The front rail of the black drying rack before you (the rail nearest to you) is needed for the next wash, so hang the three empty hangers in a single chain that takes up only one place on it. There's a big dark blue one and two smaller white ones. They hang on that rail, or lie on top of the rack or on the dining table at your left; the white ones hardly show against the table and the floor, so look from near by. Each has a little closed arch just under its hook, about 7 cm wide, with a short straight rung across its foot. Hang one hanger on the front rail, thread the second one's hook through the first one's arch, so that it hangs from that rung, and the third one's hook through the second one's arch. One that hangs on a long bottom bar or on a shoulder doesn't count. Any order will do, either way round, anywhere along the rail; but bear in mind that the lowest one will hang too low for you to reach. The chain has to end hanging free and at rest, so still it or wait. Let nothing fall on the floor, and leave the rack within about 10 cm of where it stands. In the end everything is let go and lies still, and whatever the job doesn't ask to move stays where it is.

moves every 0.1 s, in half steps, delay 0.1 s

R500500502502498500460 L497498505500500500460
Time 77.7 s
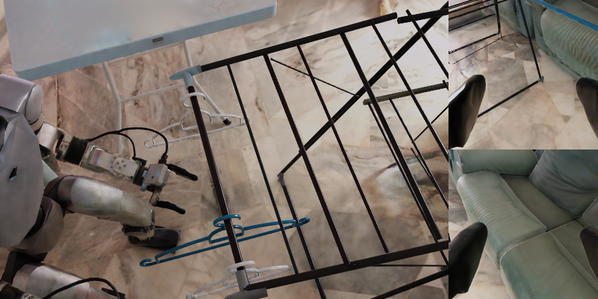C562 R458730253588527462468475409074e378701288 L472745346592530474470510405075e394703368

R499498504504496501460 L492496510500498498460
R497492515516486501473 L473488528497494496474
R496484523527478501492 L456478545495492495493
R503472548536468505500 L438460567489486496500
R512464571543464510500 L431448583485480497500
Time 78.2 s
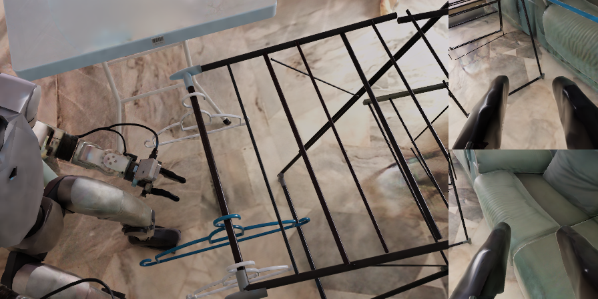C562 R458729257591532474478484404035e376700287 L465744351592530477473509404035e388701369

R520470600534466518500 L435442582484474499500
R524484624523468526500 L444442578484472501500
R517496637507470523500 L449450573487470509500
R505506640496474519500 L449458571491468514500
R492516634489474508500 L454472568493462518500
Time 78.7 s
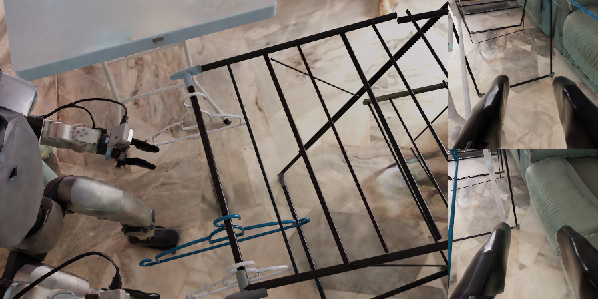C562 R462725280588547503502502400035e378700286 L450734367594532492492498400035e372692372

R489518633490470500500 L457484570496456519500
R486522617495470493500 L464500564498458521500
R485528601498474490500 L466510558500460522500
R488520565500482492500 L476514541501472516500
R492512540501490494500 L479510529502482512500
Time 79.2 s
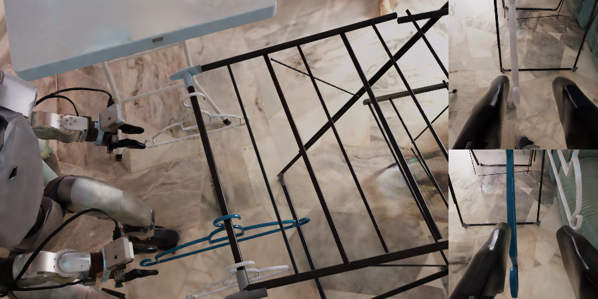C562 R459730304587547517521497402035e377700290 L443732377588545517521495402035e366687369

R496504519 L485506519502492508500
R498502511 L488504513501494506500
R499498506 L492502510
R499498504 L494502509
L494502509
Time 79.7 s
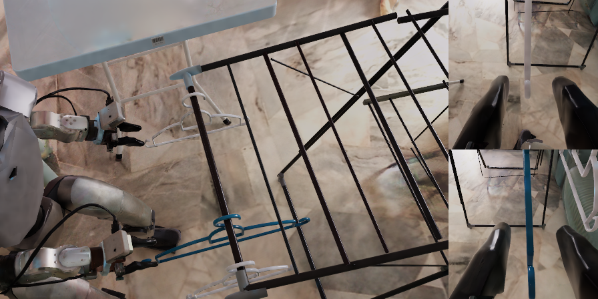C562 R459731307587545520524497403035e376700290 L442733379585548521526495404035e366687368

L493500507
L495500507
L497500505
hold
hold
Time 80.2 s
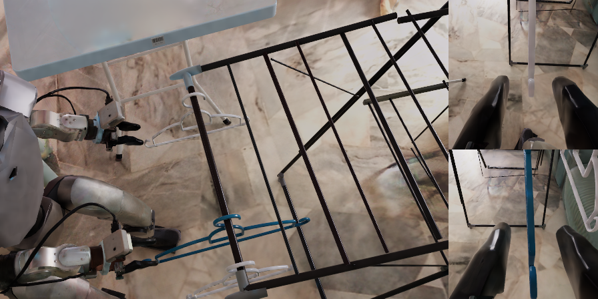C562 R459731308587545520524497403035e376700290 L441733380585548522527496404035e366687368

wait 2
R506504501 L504502501
R511506502 L509506502
R528516509498498498500 L526516507
R543522510 L537526511
R534520508 L529522511
R527522503 L522524510
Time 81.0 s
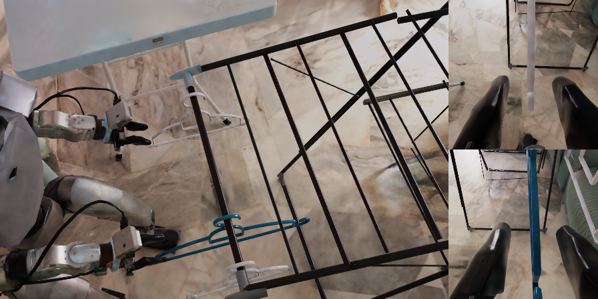C562 R464733310587544521526496403035e381702291 L446735381585547522527496404035e370690369

R529520501 L522522510
R533518502 L528522507
R522516500 L516516507
R516512499 L513512506
R516508499 L513510504
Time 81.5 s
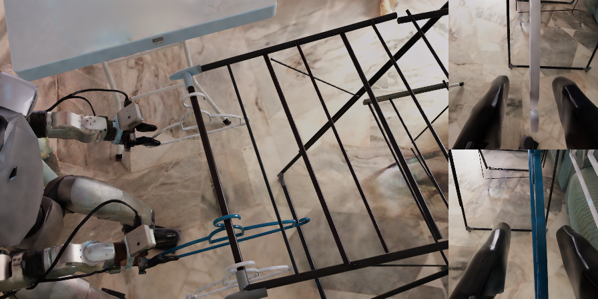C562 R469736312587545521526496403035e387702292 L451739383585548522527497404035e374694371

R512504498500502498465 L511508502500500500465
R507504497500502498465 L504504501500500500465
R504500497502502500479 L502500500500500500480
R504500497502500500494 L504498499500500498494
R504500497500500500494 L504498499500500498494
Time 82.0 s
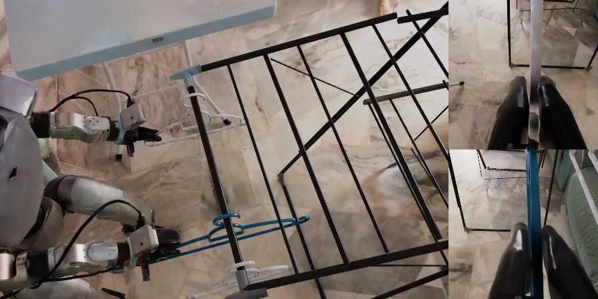C562 R470737312587544520525495403007e388702293 L452740383584549522527497404007e376695371

R504500497500500500494 L504498499500500498494
R502492498 L502492500
R498486498 L500486498
R496480499 L498480498
R496478499 L496478499
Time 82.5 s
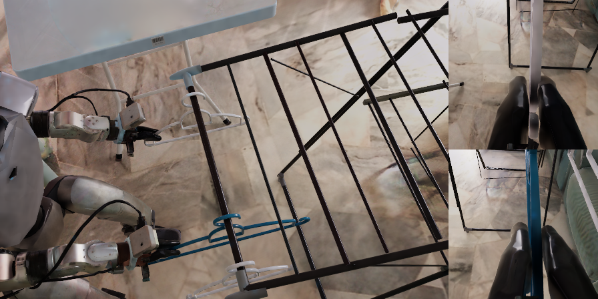C562 R470736311587545520525495403007e388702293 L452739383585548522527497404007e375695371

R496484501 L498486498
R498490502 L500492498
R500496502
hold
hold
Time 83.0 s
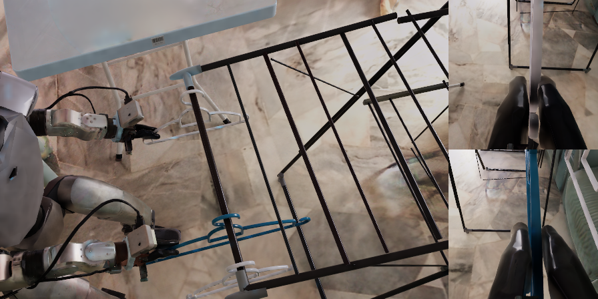C562 R470734311587545520524495403007e387702292 L451737383585548522528496404007e374694371

hold
R496492501 L496492499
R494486499 L491488498
R487476498 L489478496
R483470497 L487470494
R483464497 L485466495
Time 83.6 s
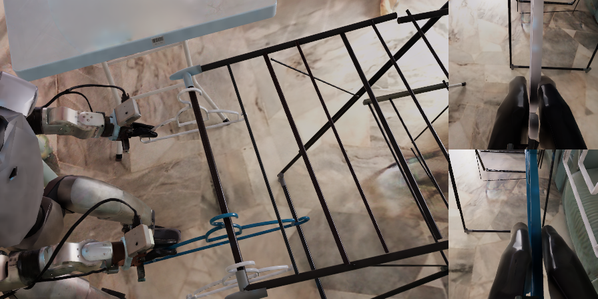C562 R469731310587544520524496403007e386702292 L449734383584548523528497404007e372692371

R485464499 L485466495
R481472498 L482474493
R477480496 L480480494
R470488494 L472488491
R464492493 L467490488
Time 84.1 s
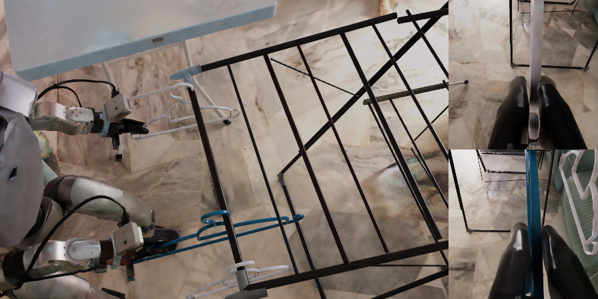C562 R465725309587544520524496403007e381702291 L445729382584549523528497404007e368688370

R455496490 L462494483
R453498489 L464496481502506498494
R461504487500496498494 L482496471504516497494
R471510485500492500494 L499496465506526497494
R473520477502490502494 L518496446511546496494
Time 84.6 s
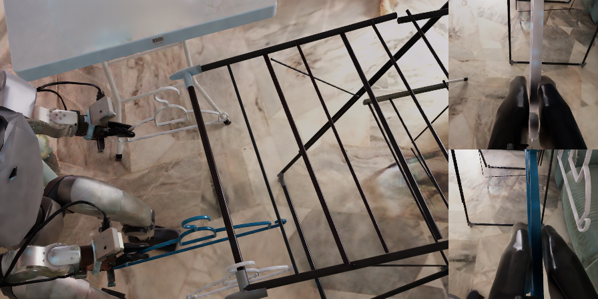C562 R455726307586546521526495404007e372699289 L438728379585548520524497403007e362682368

R469530465502490502494 L528496433516562497494
R459534465504494501494 L534494424517574493494
R454530472 L534494424517578491494
R443528481 L531488427518578486494
R434532484504502499494 L529484429520578486494
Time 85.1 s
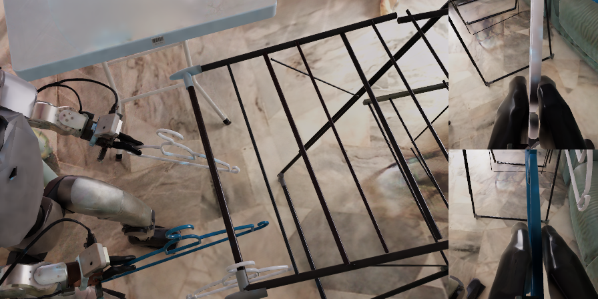C562 R447732302585546527532496405007e365695285 L444726367588543481475509404007e367683379

R423534480502500502494 L528476425522576486494
R416536476 L529472419524576485494
R425526472 L531468408524574485494
R437516470500500498494 L533468400525574483494
R461500479499502496494 L531474408524564485494
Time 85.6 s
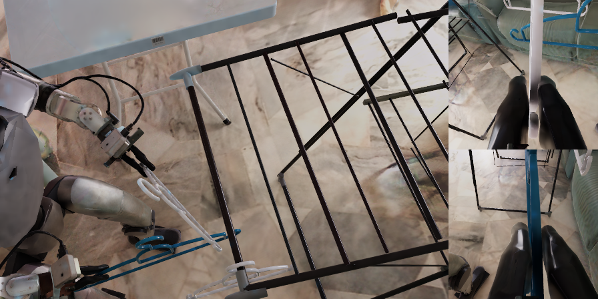C562 R431739298584546528533497406007e357688284 L452720351569539439428529437007e382687391

R477492488501504496494 L529480419520556490494
R491490494 L517492450513536495494
R493494495 L510500476510520500494
R495498495 L503506495506506501494
R491504494 L506500501
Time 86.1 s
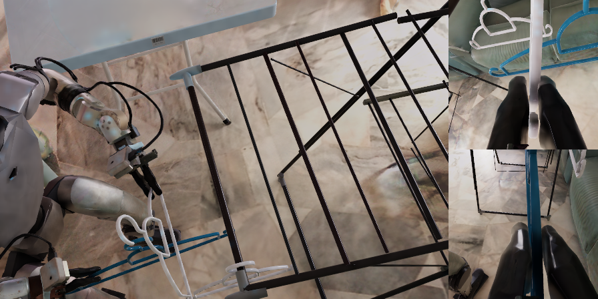C562 R429737297586542529533497406007e355686284 L458716338549542424415540467007e400691394

R490506492 L507500503
R491506494 L507500503
R491506494 L507500503
R493506493 L507498503
R495504495 L504498501
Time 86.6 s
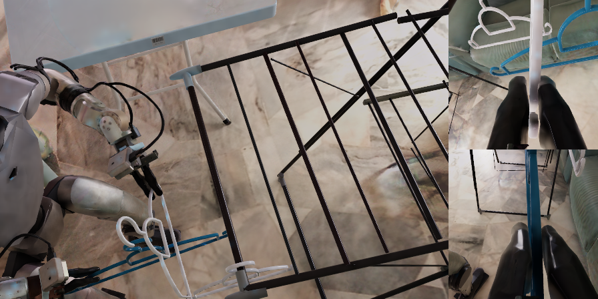C562 R428737297586543528533497405007e355686284 L458716338549543424414540467007e401691394

R497502496 L504498501
hold
hold
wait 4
R502500502498500498494
R507498503
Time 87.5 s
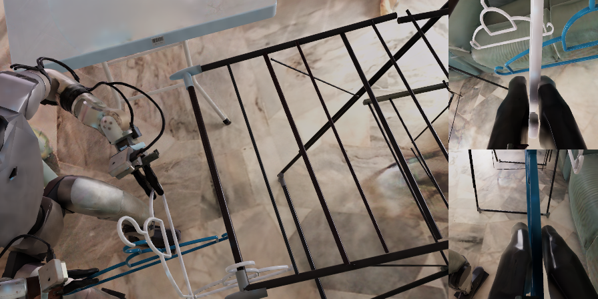C562 R428737296586544528532497405007e354686284 L458716338549543424415541467007e401691394

R516496509496502501494
R523494516494504501494
R530490519
R532490518
R532496516
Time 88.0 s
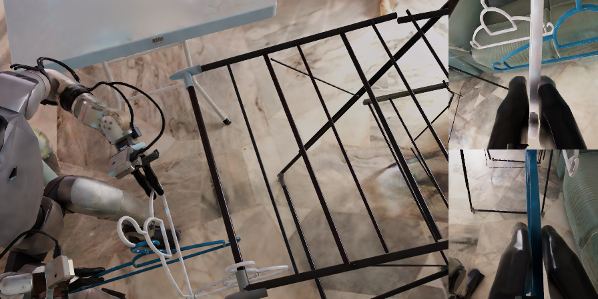C562 R431736297586545523528495404007e355687285 L458716338549543424415541467007e401691394

R532502516
R527512515
R523522514
R519528513
R519528513
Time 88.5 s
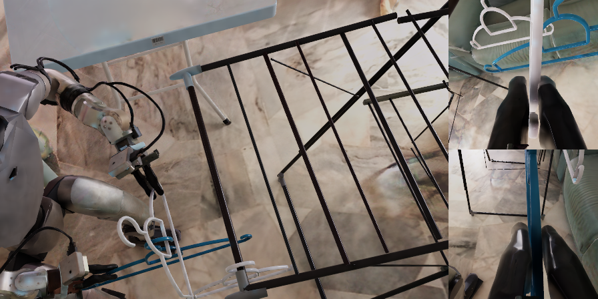C562 R438738299586545523528495404007e360691286 L458716338549543424415541467007e401691394

R516528511
R514528511
R508522511
R504514509
R502506508
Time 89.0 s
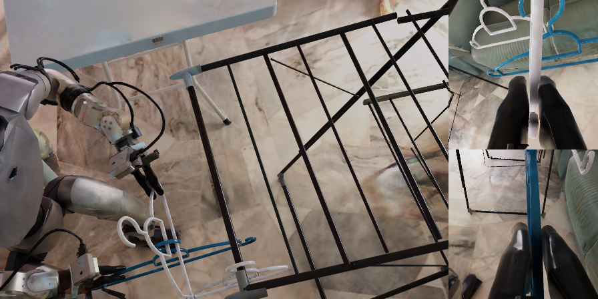C562 R440744299586545523528495404007e364695287 L458716339549543424415541468007e401691394

R502502508
R502502508
R502502508
R502502508
R500500508
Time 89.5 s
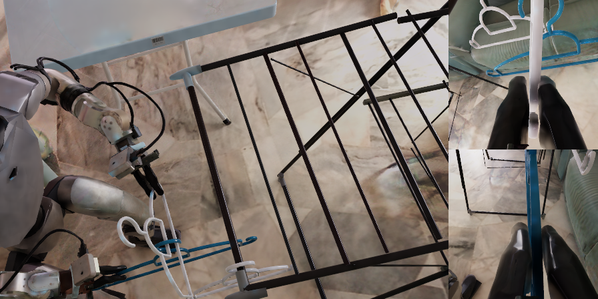C562 R441744300587545523528495404007e365695287 L458716339549543424415541468007e401691394

R499500506
hold
hold
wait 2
R502500500500498500528
R502500500500500500528
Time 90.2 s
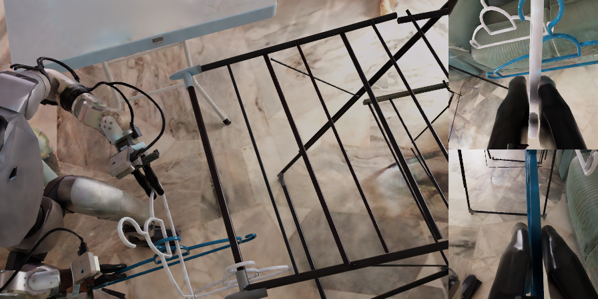C562 R440745300586545524529495404010e365695287 L459716339549543424415541467007e401691394

R500500500500500500521
R500498498500500500505
hold
hold
hold
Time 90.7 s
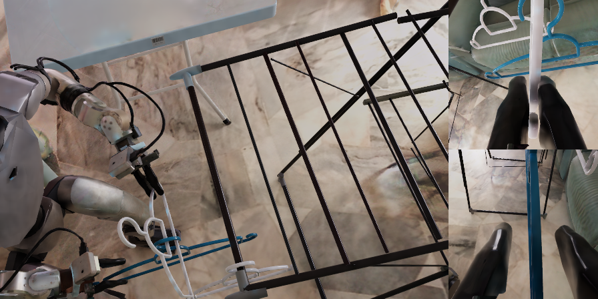C562 R440745300586545524529495405033e365695287 L458716339549543424415541468007e401691394

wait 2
R496498499
R489494496
R468484492
R453476487
R452470485 L498502500499500504494
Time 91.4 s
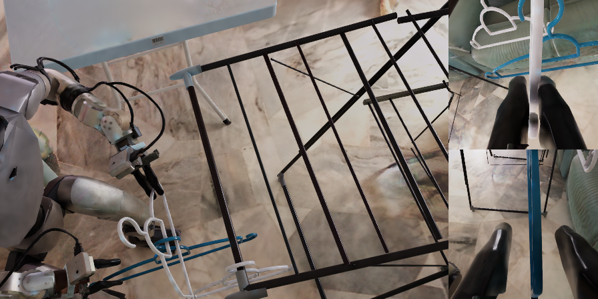C562 R436744300585546524530494405033e362693286 L458716339549543424415541468007e401691394

R462466483 L496504503497500507494
R477474486 L495508505498500509494
R488482490 L493510505496498511494
R504492491 L484518511494496520494
R510498490 L478522514489496529494
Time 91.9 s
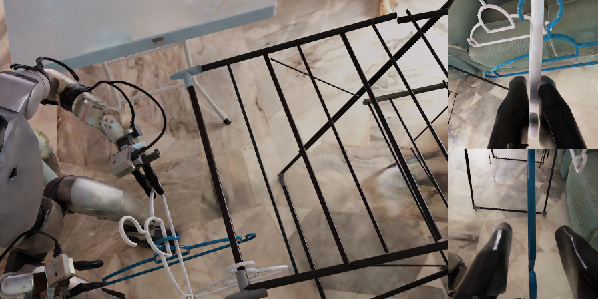C562 R430739298586545525531494405033e356688285 L458716339548543424413537467007e400691394

R522502490502504498500 L470528524483492540494
R528504486 L467530529479488549494
R542506484 L461532538474480552494
R551506480502504500500 L460534545472474552494
R582504474504504499500 L458550547483466530494
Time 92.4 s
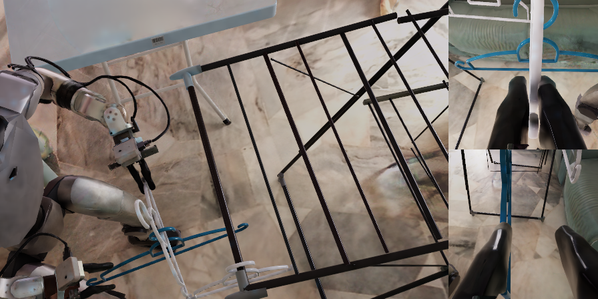C562 R437738296587542525531493405033e361691284 L450722344541546422410505456007e394690394

R607504465504506497500 L462566546497464505494
R615502463504508499500 L470586536504462497494
R607502465505510503500 L478598525504466501494
R587504467503508507500 L480596512503468506494
R573502469503508507500 L475590509505472507494
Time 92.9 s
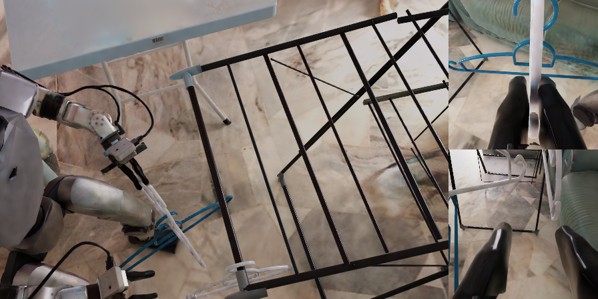C562 R461736291589539524529494404033e377699281 L443738351559547434427496432007e382691387

R552502476503506507500 L474566501505480505494
R543498479503506506500 L475548497507486503494
R526498485503506504500 L480528494504494501494
R518496488 L482518493
R511496492 L485512495
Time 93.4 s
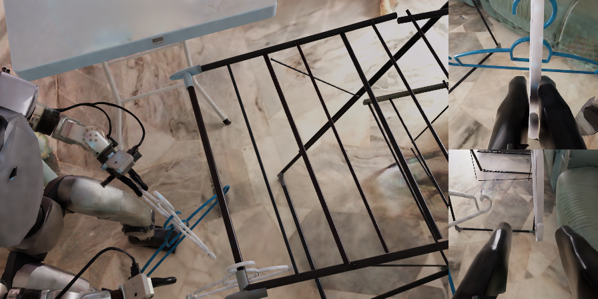C562 R471737288588542523527496404033e387700280 L441748352568549445437498422007e380694381

R509494492 L486508492
R507494493 L486506492
R507494495 L488506492
R507494493 L489506494
R507496495 L489504496
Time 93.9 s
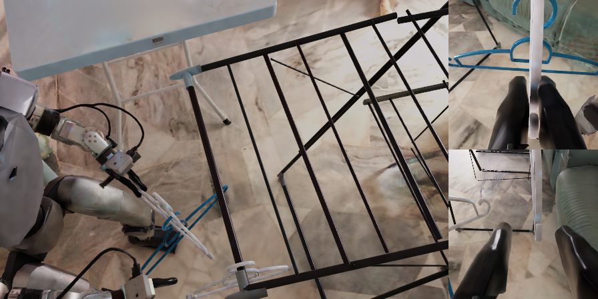C562 R471737288588542522526497404033e388700280 L440749351567549445437498422007e380694381

R506496497 L491502498
L496502499
hold
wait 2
R506500501
R510504500
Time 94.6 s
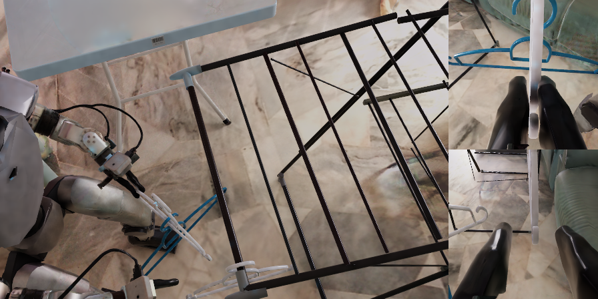C562 R472736287588542522525497403033e389700280 L439749351567550444437498422007e379693381

R527514501
R541524502502500500500
R531522500
R523524502
R523520504
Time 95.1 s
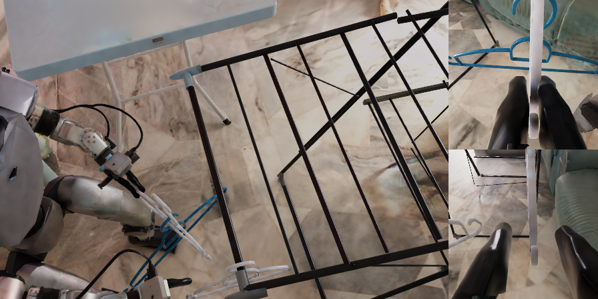C562 R479738288589540522525499403033e396700281 L439749351567550444437498422007e379693381

R528520509
R517516503
R511514502
R511510502
R509506502496498501467
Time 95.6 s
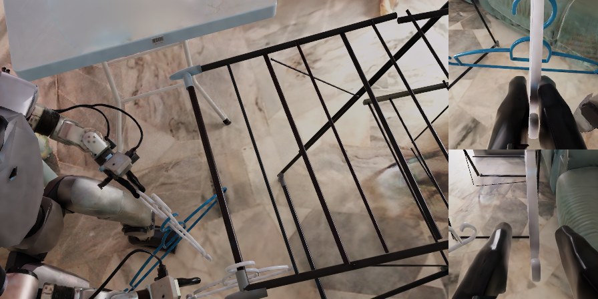C562 R483741289589541522524500403033e402699283 L439749351567550444437498422007e379693381

R502504502496498501466
R500502502496498501480
R500502500498498500494
R500502500498498500494
R500502500498498500494
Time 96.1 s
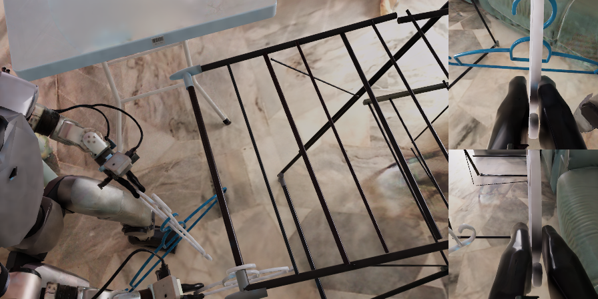C562 R484742289588541522525499403007e403699283 L439749351567550444437498422007e379693381

R498494500
R496488501
R494482501
R494478501
R496482501
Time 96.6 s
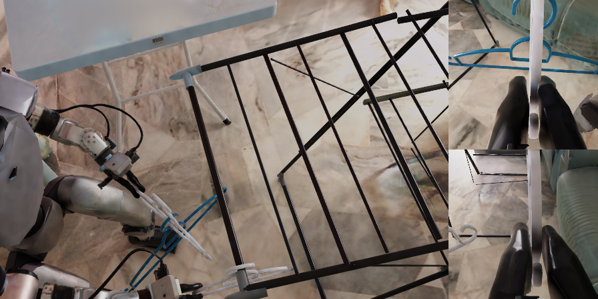C562 R483740289588542522525499403007e402699282 L439749351567550444437498422007e379693381

R500490502
R500496502
hold
hold
R498492500
R494486499
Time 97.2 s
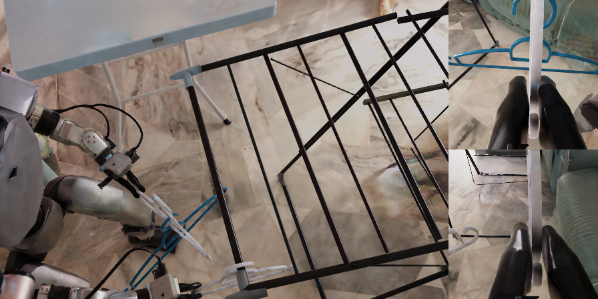C562 R483739289588542523526498403007e400700282 L439749351567550444437498422007e379693381

R489474498
R487466496
R487460496
R487460496
R485466497
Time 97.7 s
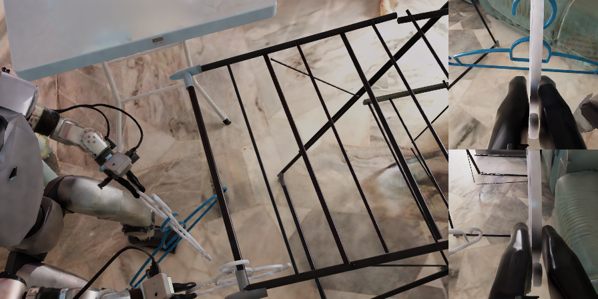C562 R480733288588542523526497404007e396700280 L439749351567550444437498422007e379693381

R482472493
R476480490
R469486488
R461490487
R457490488
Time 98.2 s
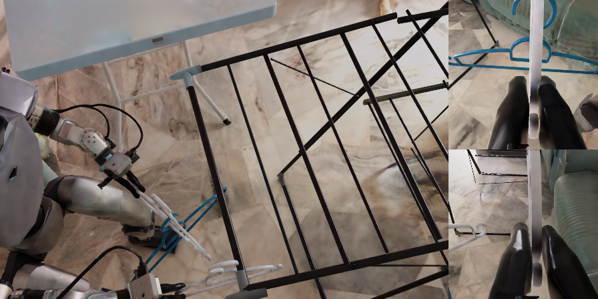C562 R474730287588542522526497403007e390700278 L439749351567550444437498422007e379693381

R462490495497494496494
R470486504493488493494
R479482531481470485494
R482482554472456481494
R479484571461444477494
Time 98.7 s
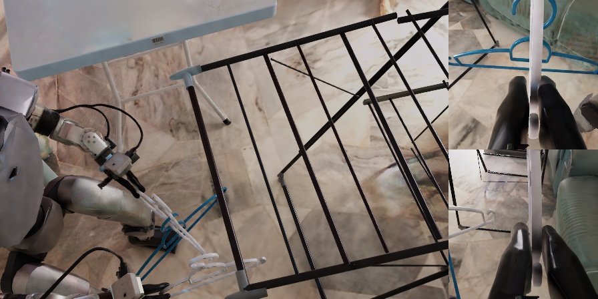C562 R467728288587541529535490407007e383698276 L439749351567550444437498422007e379693381

R475486578459438476494
R472488575461442477494
R473490569468446482494
R478496545479464488494
R485496527488478492494
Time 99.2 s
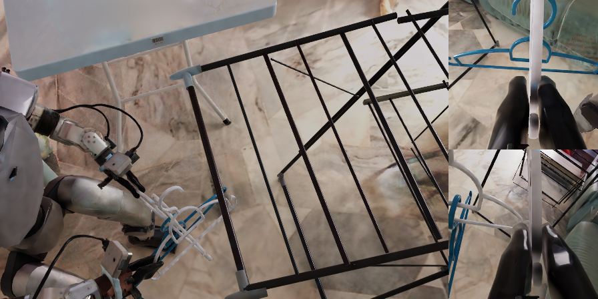C562 R464725302576539552565460435007e384696271 L439749351567550444437498422007e379693381

R492498512495492497494
hold
hold
hold
hold
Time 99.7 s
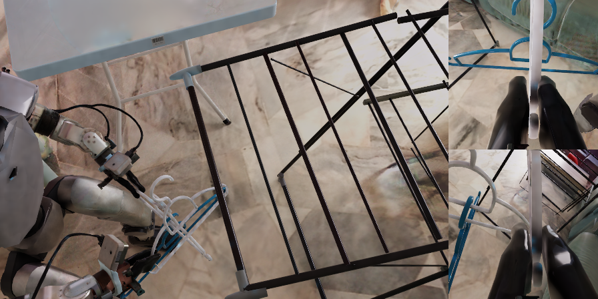C562 R463724305573539556568457441007e384695270 L439749351567550444437498422007e379693381

R498500498
R494500499
R484498501497502496494
R478496504495504495494
R478498510497502494494
R477500519
R476504523
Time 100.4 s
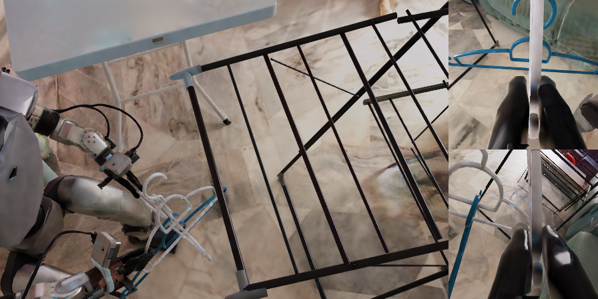C562 R459724306575539554567454441007e381695271 L439749351567550444437498422007e379693381

R474502525
R476498525
R478492523
R482482522
R483476520
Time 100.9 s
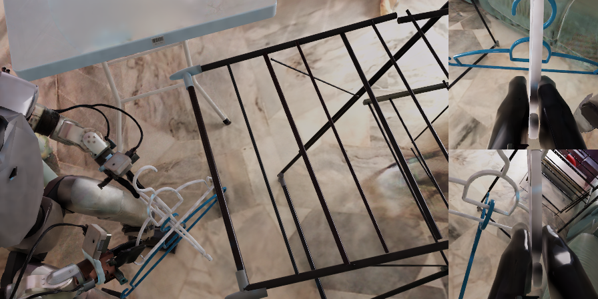C562 R454724310575539554566454441007e377695272 L439749351567550444437498422007e379693381

R483474518
R481476518
R485476515
R486474513
R490480510
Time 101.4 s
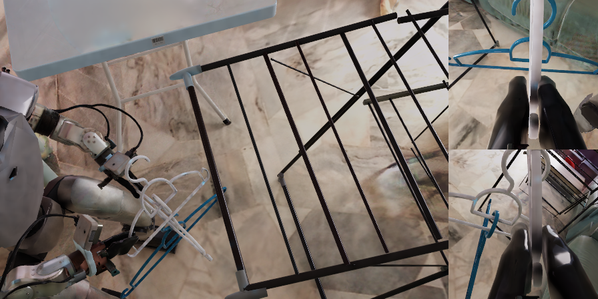C562 R452718313575538554566453441007e374694273 L439749351567550444437498422007e379693381

R493488505
R495496505
R494500503
R496502503
R496502503
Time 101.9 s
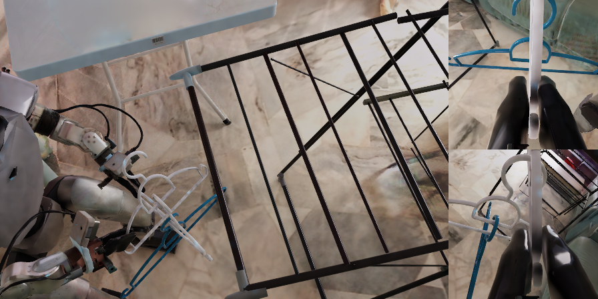C562 R451716313575538554566453441007e374694273 L439749351567550444437498422007e379693381

R496502503
R496502503
R496502503
R496502503
hold
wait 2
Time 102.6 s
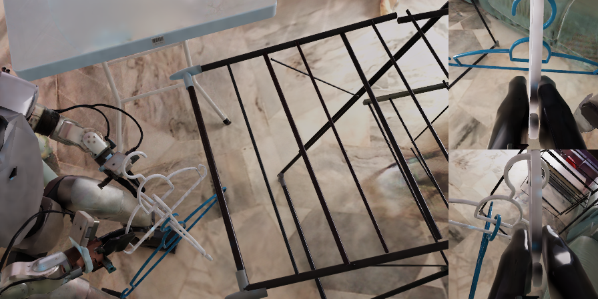C562 R451716314575539554567454441007e373694273 L439749351567550444437498422007e379693381

hold
L500500500502500498528
L500500500502500498528
L498502500500500500521
L496504501
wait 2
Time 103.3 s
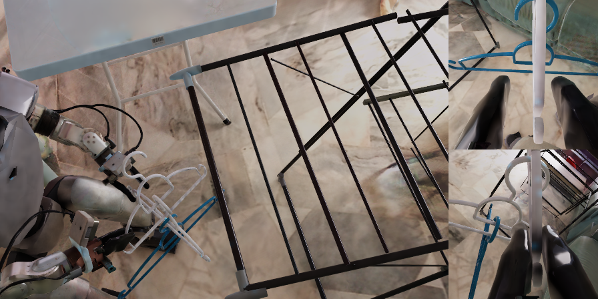C562 R450716314575539554567454441007e373694273 L439749351567549444437498423034e379693381

hold
hold
hold
L494498503
L491494508
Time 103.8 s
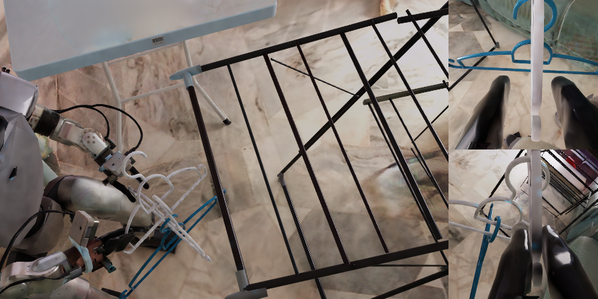C562 R450716314575539554567454441007e373694273 L439749351567549444437498423034e379693381

L479482518
L473470530
R502500500500502502494 L472462534
R502502500 L474458534
R500504498503502506494 L482466524
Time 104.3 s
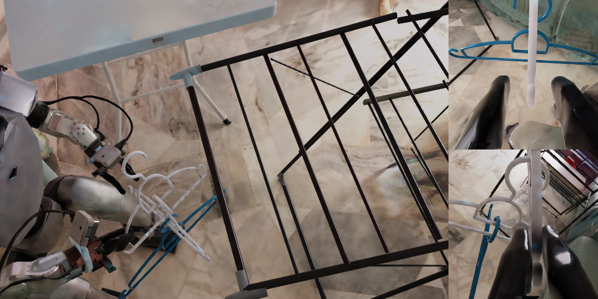C562 R451716314575539554566454441007e373694273 L432746356566551445437498422034e374688383

R500504500505502505494 L491474518
R500508498513506512494 L502484508
R501514494518508517494 L501492506
R502522489525512526494 L503494504
R502526489530514531494 L503496506
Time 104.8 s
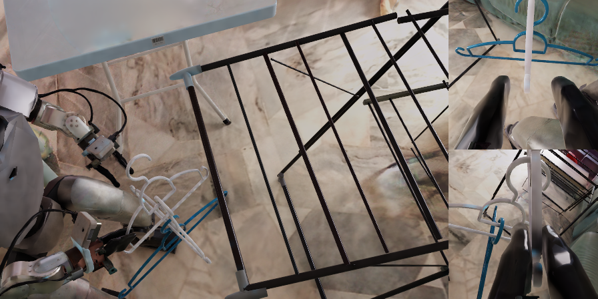C562 R451718314574540554567462436007e373695275 L430743358567550444437498423034e371685384

R503530485536520536494 L501498506
R505530485540522537494 L501498506
R524528465527532523494 L501498504
R543524447512540508494
R553524437505546503494
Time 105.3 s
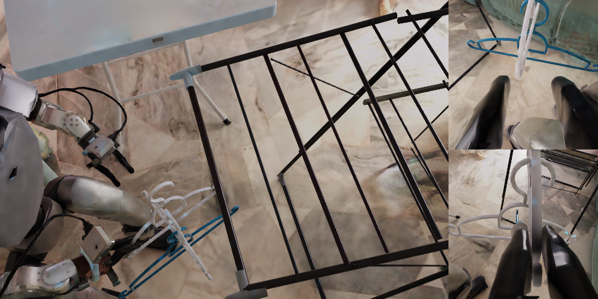C562 R452724310575542550559491420007e374697279 L431742359567549445437498422034e371685384

R555524436509546504494
R544524444512542508494
R534524453511536512494
R522516467506526511494
R517508474501520506494
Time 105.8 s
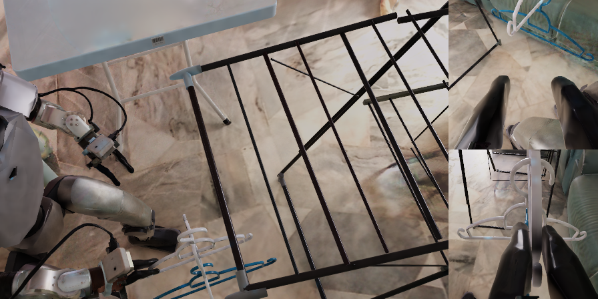C562 R462728299586543527532497405007e378700285 L431742359567549445437498422034e371685384

R509504486498512502494
R507502493498506502494
R504500497
hold
R502498500
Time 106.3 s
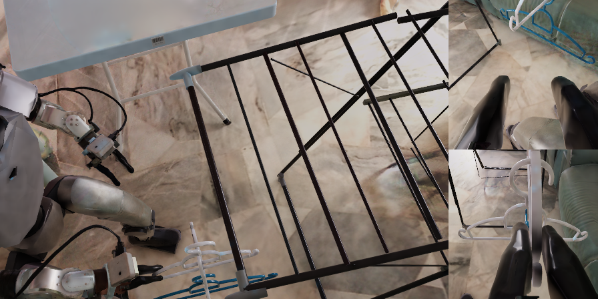C562 R463729296586546521525497403007e379701286 L431742359567549445437498422034e371685384

R504496501
R504496501
hold
hold
hold
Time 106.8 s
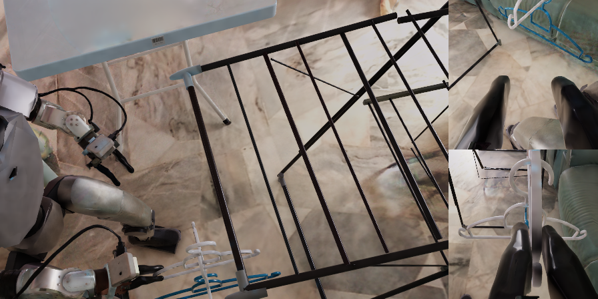C562 R464729296587545521525497403007e380701286 L431742359567549445437498422034e371685384

hold
hold
hold
hold
hold
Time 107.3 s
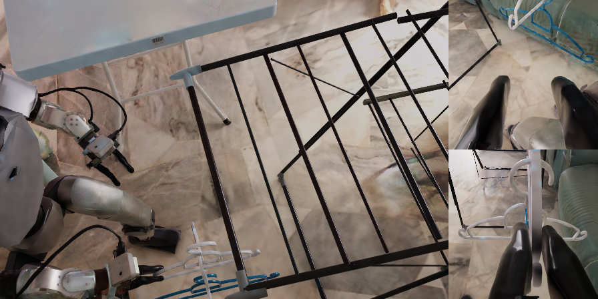C562 R464729296587545521525497403007e380701286 L431742359567549445437498422034e371685384

hold
hold
hold
hold
hold
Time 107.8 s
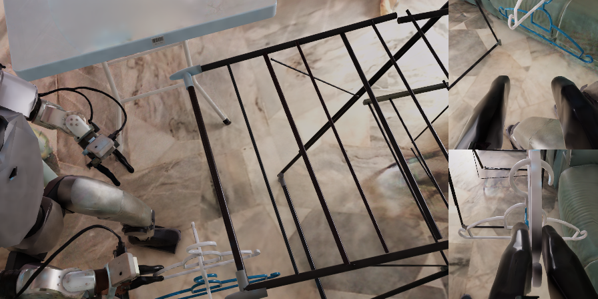C562 R464729296587545521525497403007e380701286 L431742359567549445437498422034e371685384

hold
hold
hold
hold
hold
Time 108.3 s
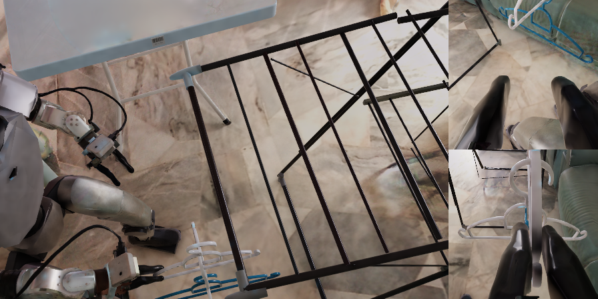C562 R464729296587545521525497403007e380701286 L431742359567549445437498422034e371685384

hold
hold
hold
hold
hold
hold
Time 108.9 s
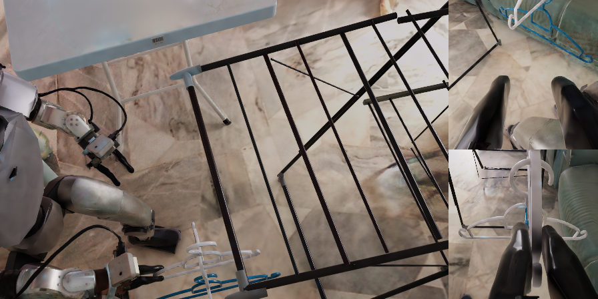C562 R464729296587545521525497403007e380701286 L431742359567549445437498422034e371685384

hold
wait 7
R502500502
R513502504502500498494
R522504508503500495494
R528504509
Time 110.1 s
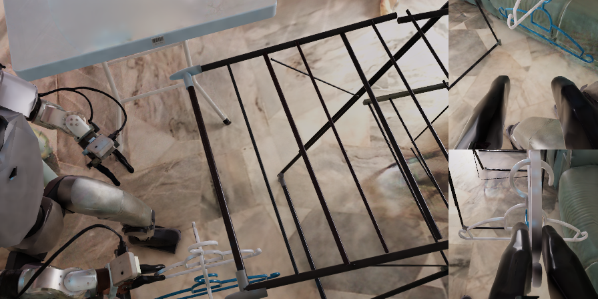C562 R465728296587545521525498403007e381701286 L431742359567549445437498422034e371685384

R532502508
R534504508
R532508506
R527520505
R525526505
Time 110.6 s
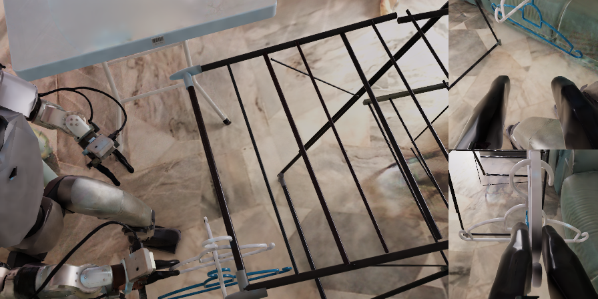C562 R472729299588543522525499403007e388702287 L431742359567549445437498422034e371685384

R525528505
R523530504
R521532502
R517534503
R513532502
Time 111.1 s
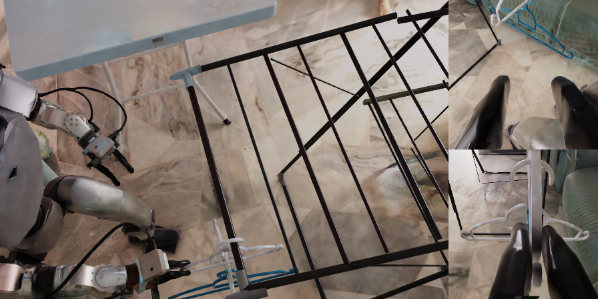C562 R477735300587544522525499403007e393702288 L431742359567549445437498422034e371685384

R508530500
R504518499
R504510499
hold
hold
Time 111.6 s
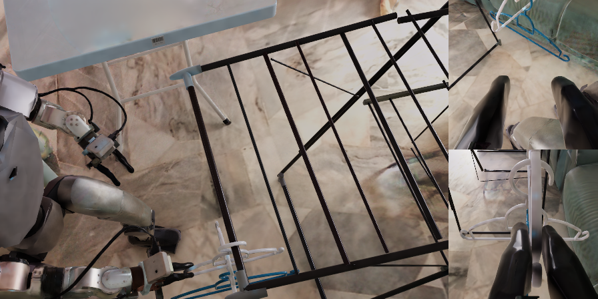C562 R478740300587544522525499403007e396702289 L431742359567549445437498422034e371685384

hold
hold
hold
hold
hold
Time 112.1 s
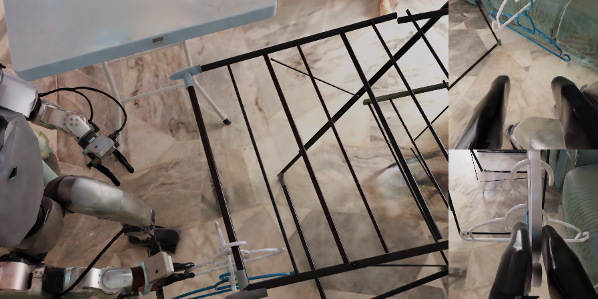C562 R478740300587543522524499403007e396702289 L431742359567549445437498422034e371685384

hold
hold
hold
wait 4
R500500502500498500528
R500500500500498500528
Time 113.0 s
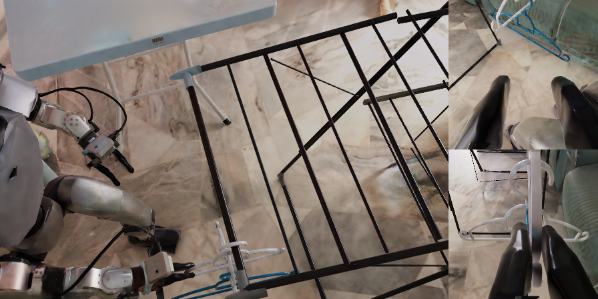C562 R479740300588543522525499403009e396702289 L431742359567549445437498422034e371685384

R498502500500500502521
R496506499501500504505
R496506499
R496504501
R498502500
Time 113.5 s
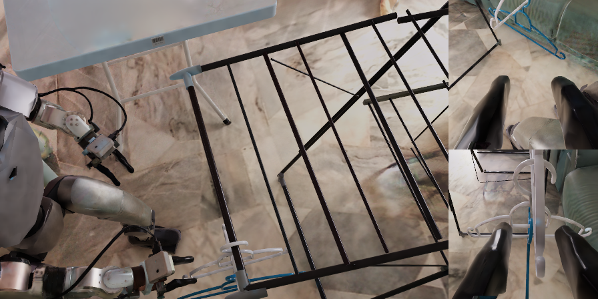C562 R479740300588543522525499403033e396702289 L431742359567549445437498422034e371685384

hold
hold
R496498499
R491496498
R478488494
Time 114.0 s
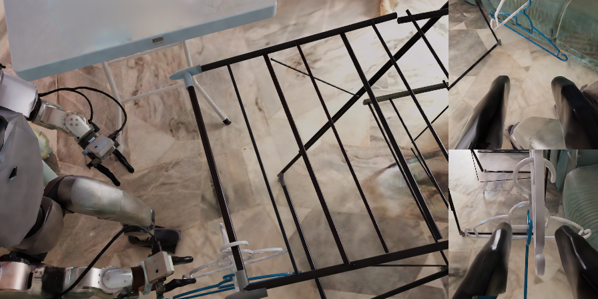C562 R478740300587543522525499403033e395702289 L431742359567549445437498422034e371685384

R468484492
R455474488
R449468490
R460470492
R473474497
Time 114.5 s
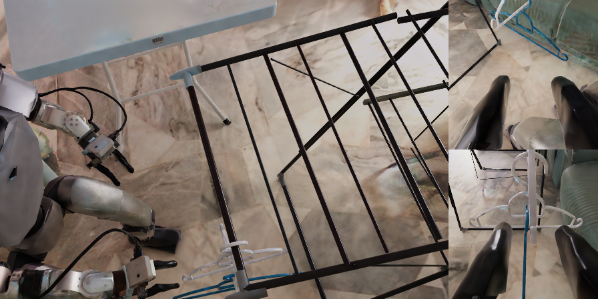C562 R469737297587544521524498403033e386702288 L431742359567549445437498422034e371685384

R488486500
R494494501
hold
hold
hold
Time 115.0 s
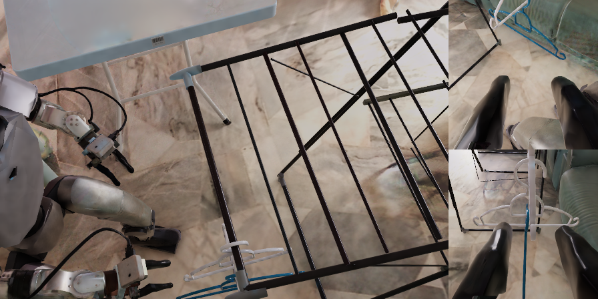C562 R467734297588543521524498403033e383702287 L431742359567549445437498422034e371685384

hold
hold
hold
hold
hold
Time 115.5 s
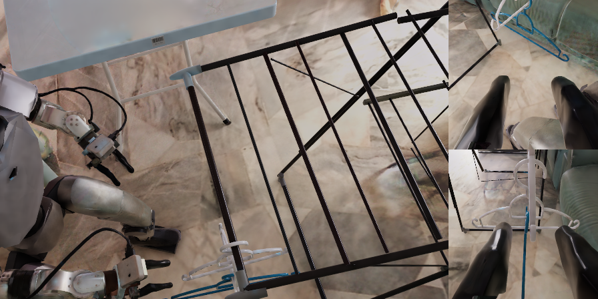C562 R467734297588543521524498403033e383701287 L431742359567549445437498422034e371685384

hold
hold
hold
hold
hold
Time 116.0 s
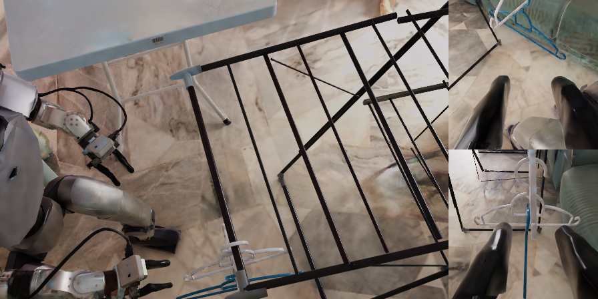C562 R467734297588543521524498403033e383701287 L431742359567549445437498422034e371685384

hold
hold
hold
hold
hold
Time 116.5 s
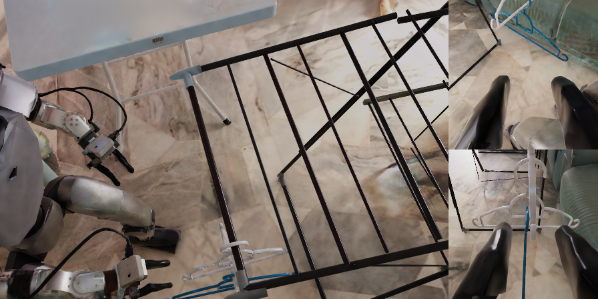C562 R467734297588543521524498403033e383701287 L431742359567549445437498422034e371685384

hold
hold
hold
hold
hold
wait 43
done
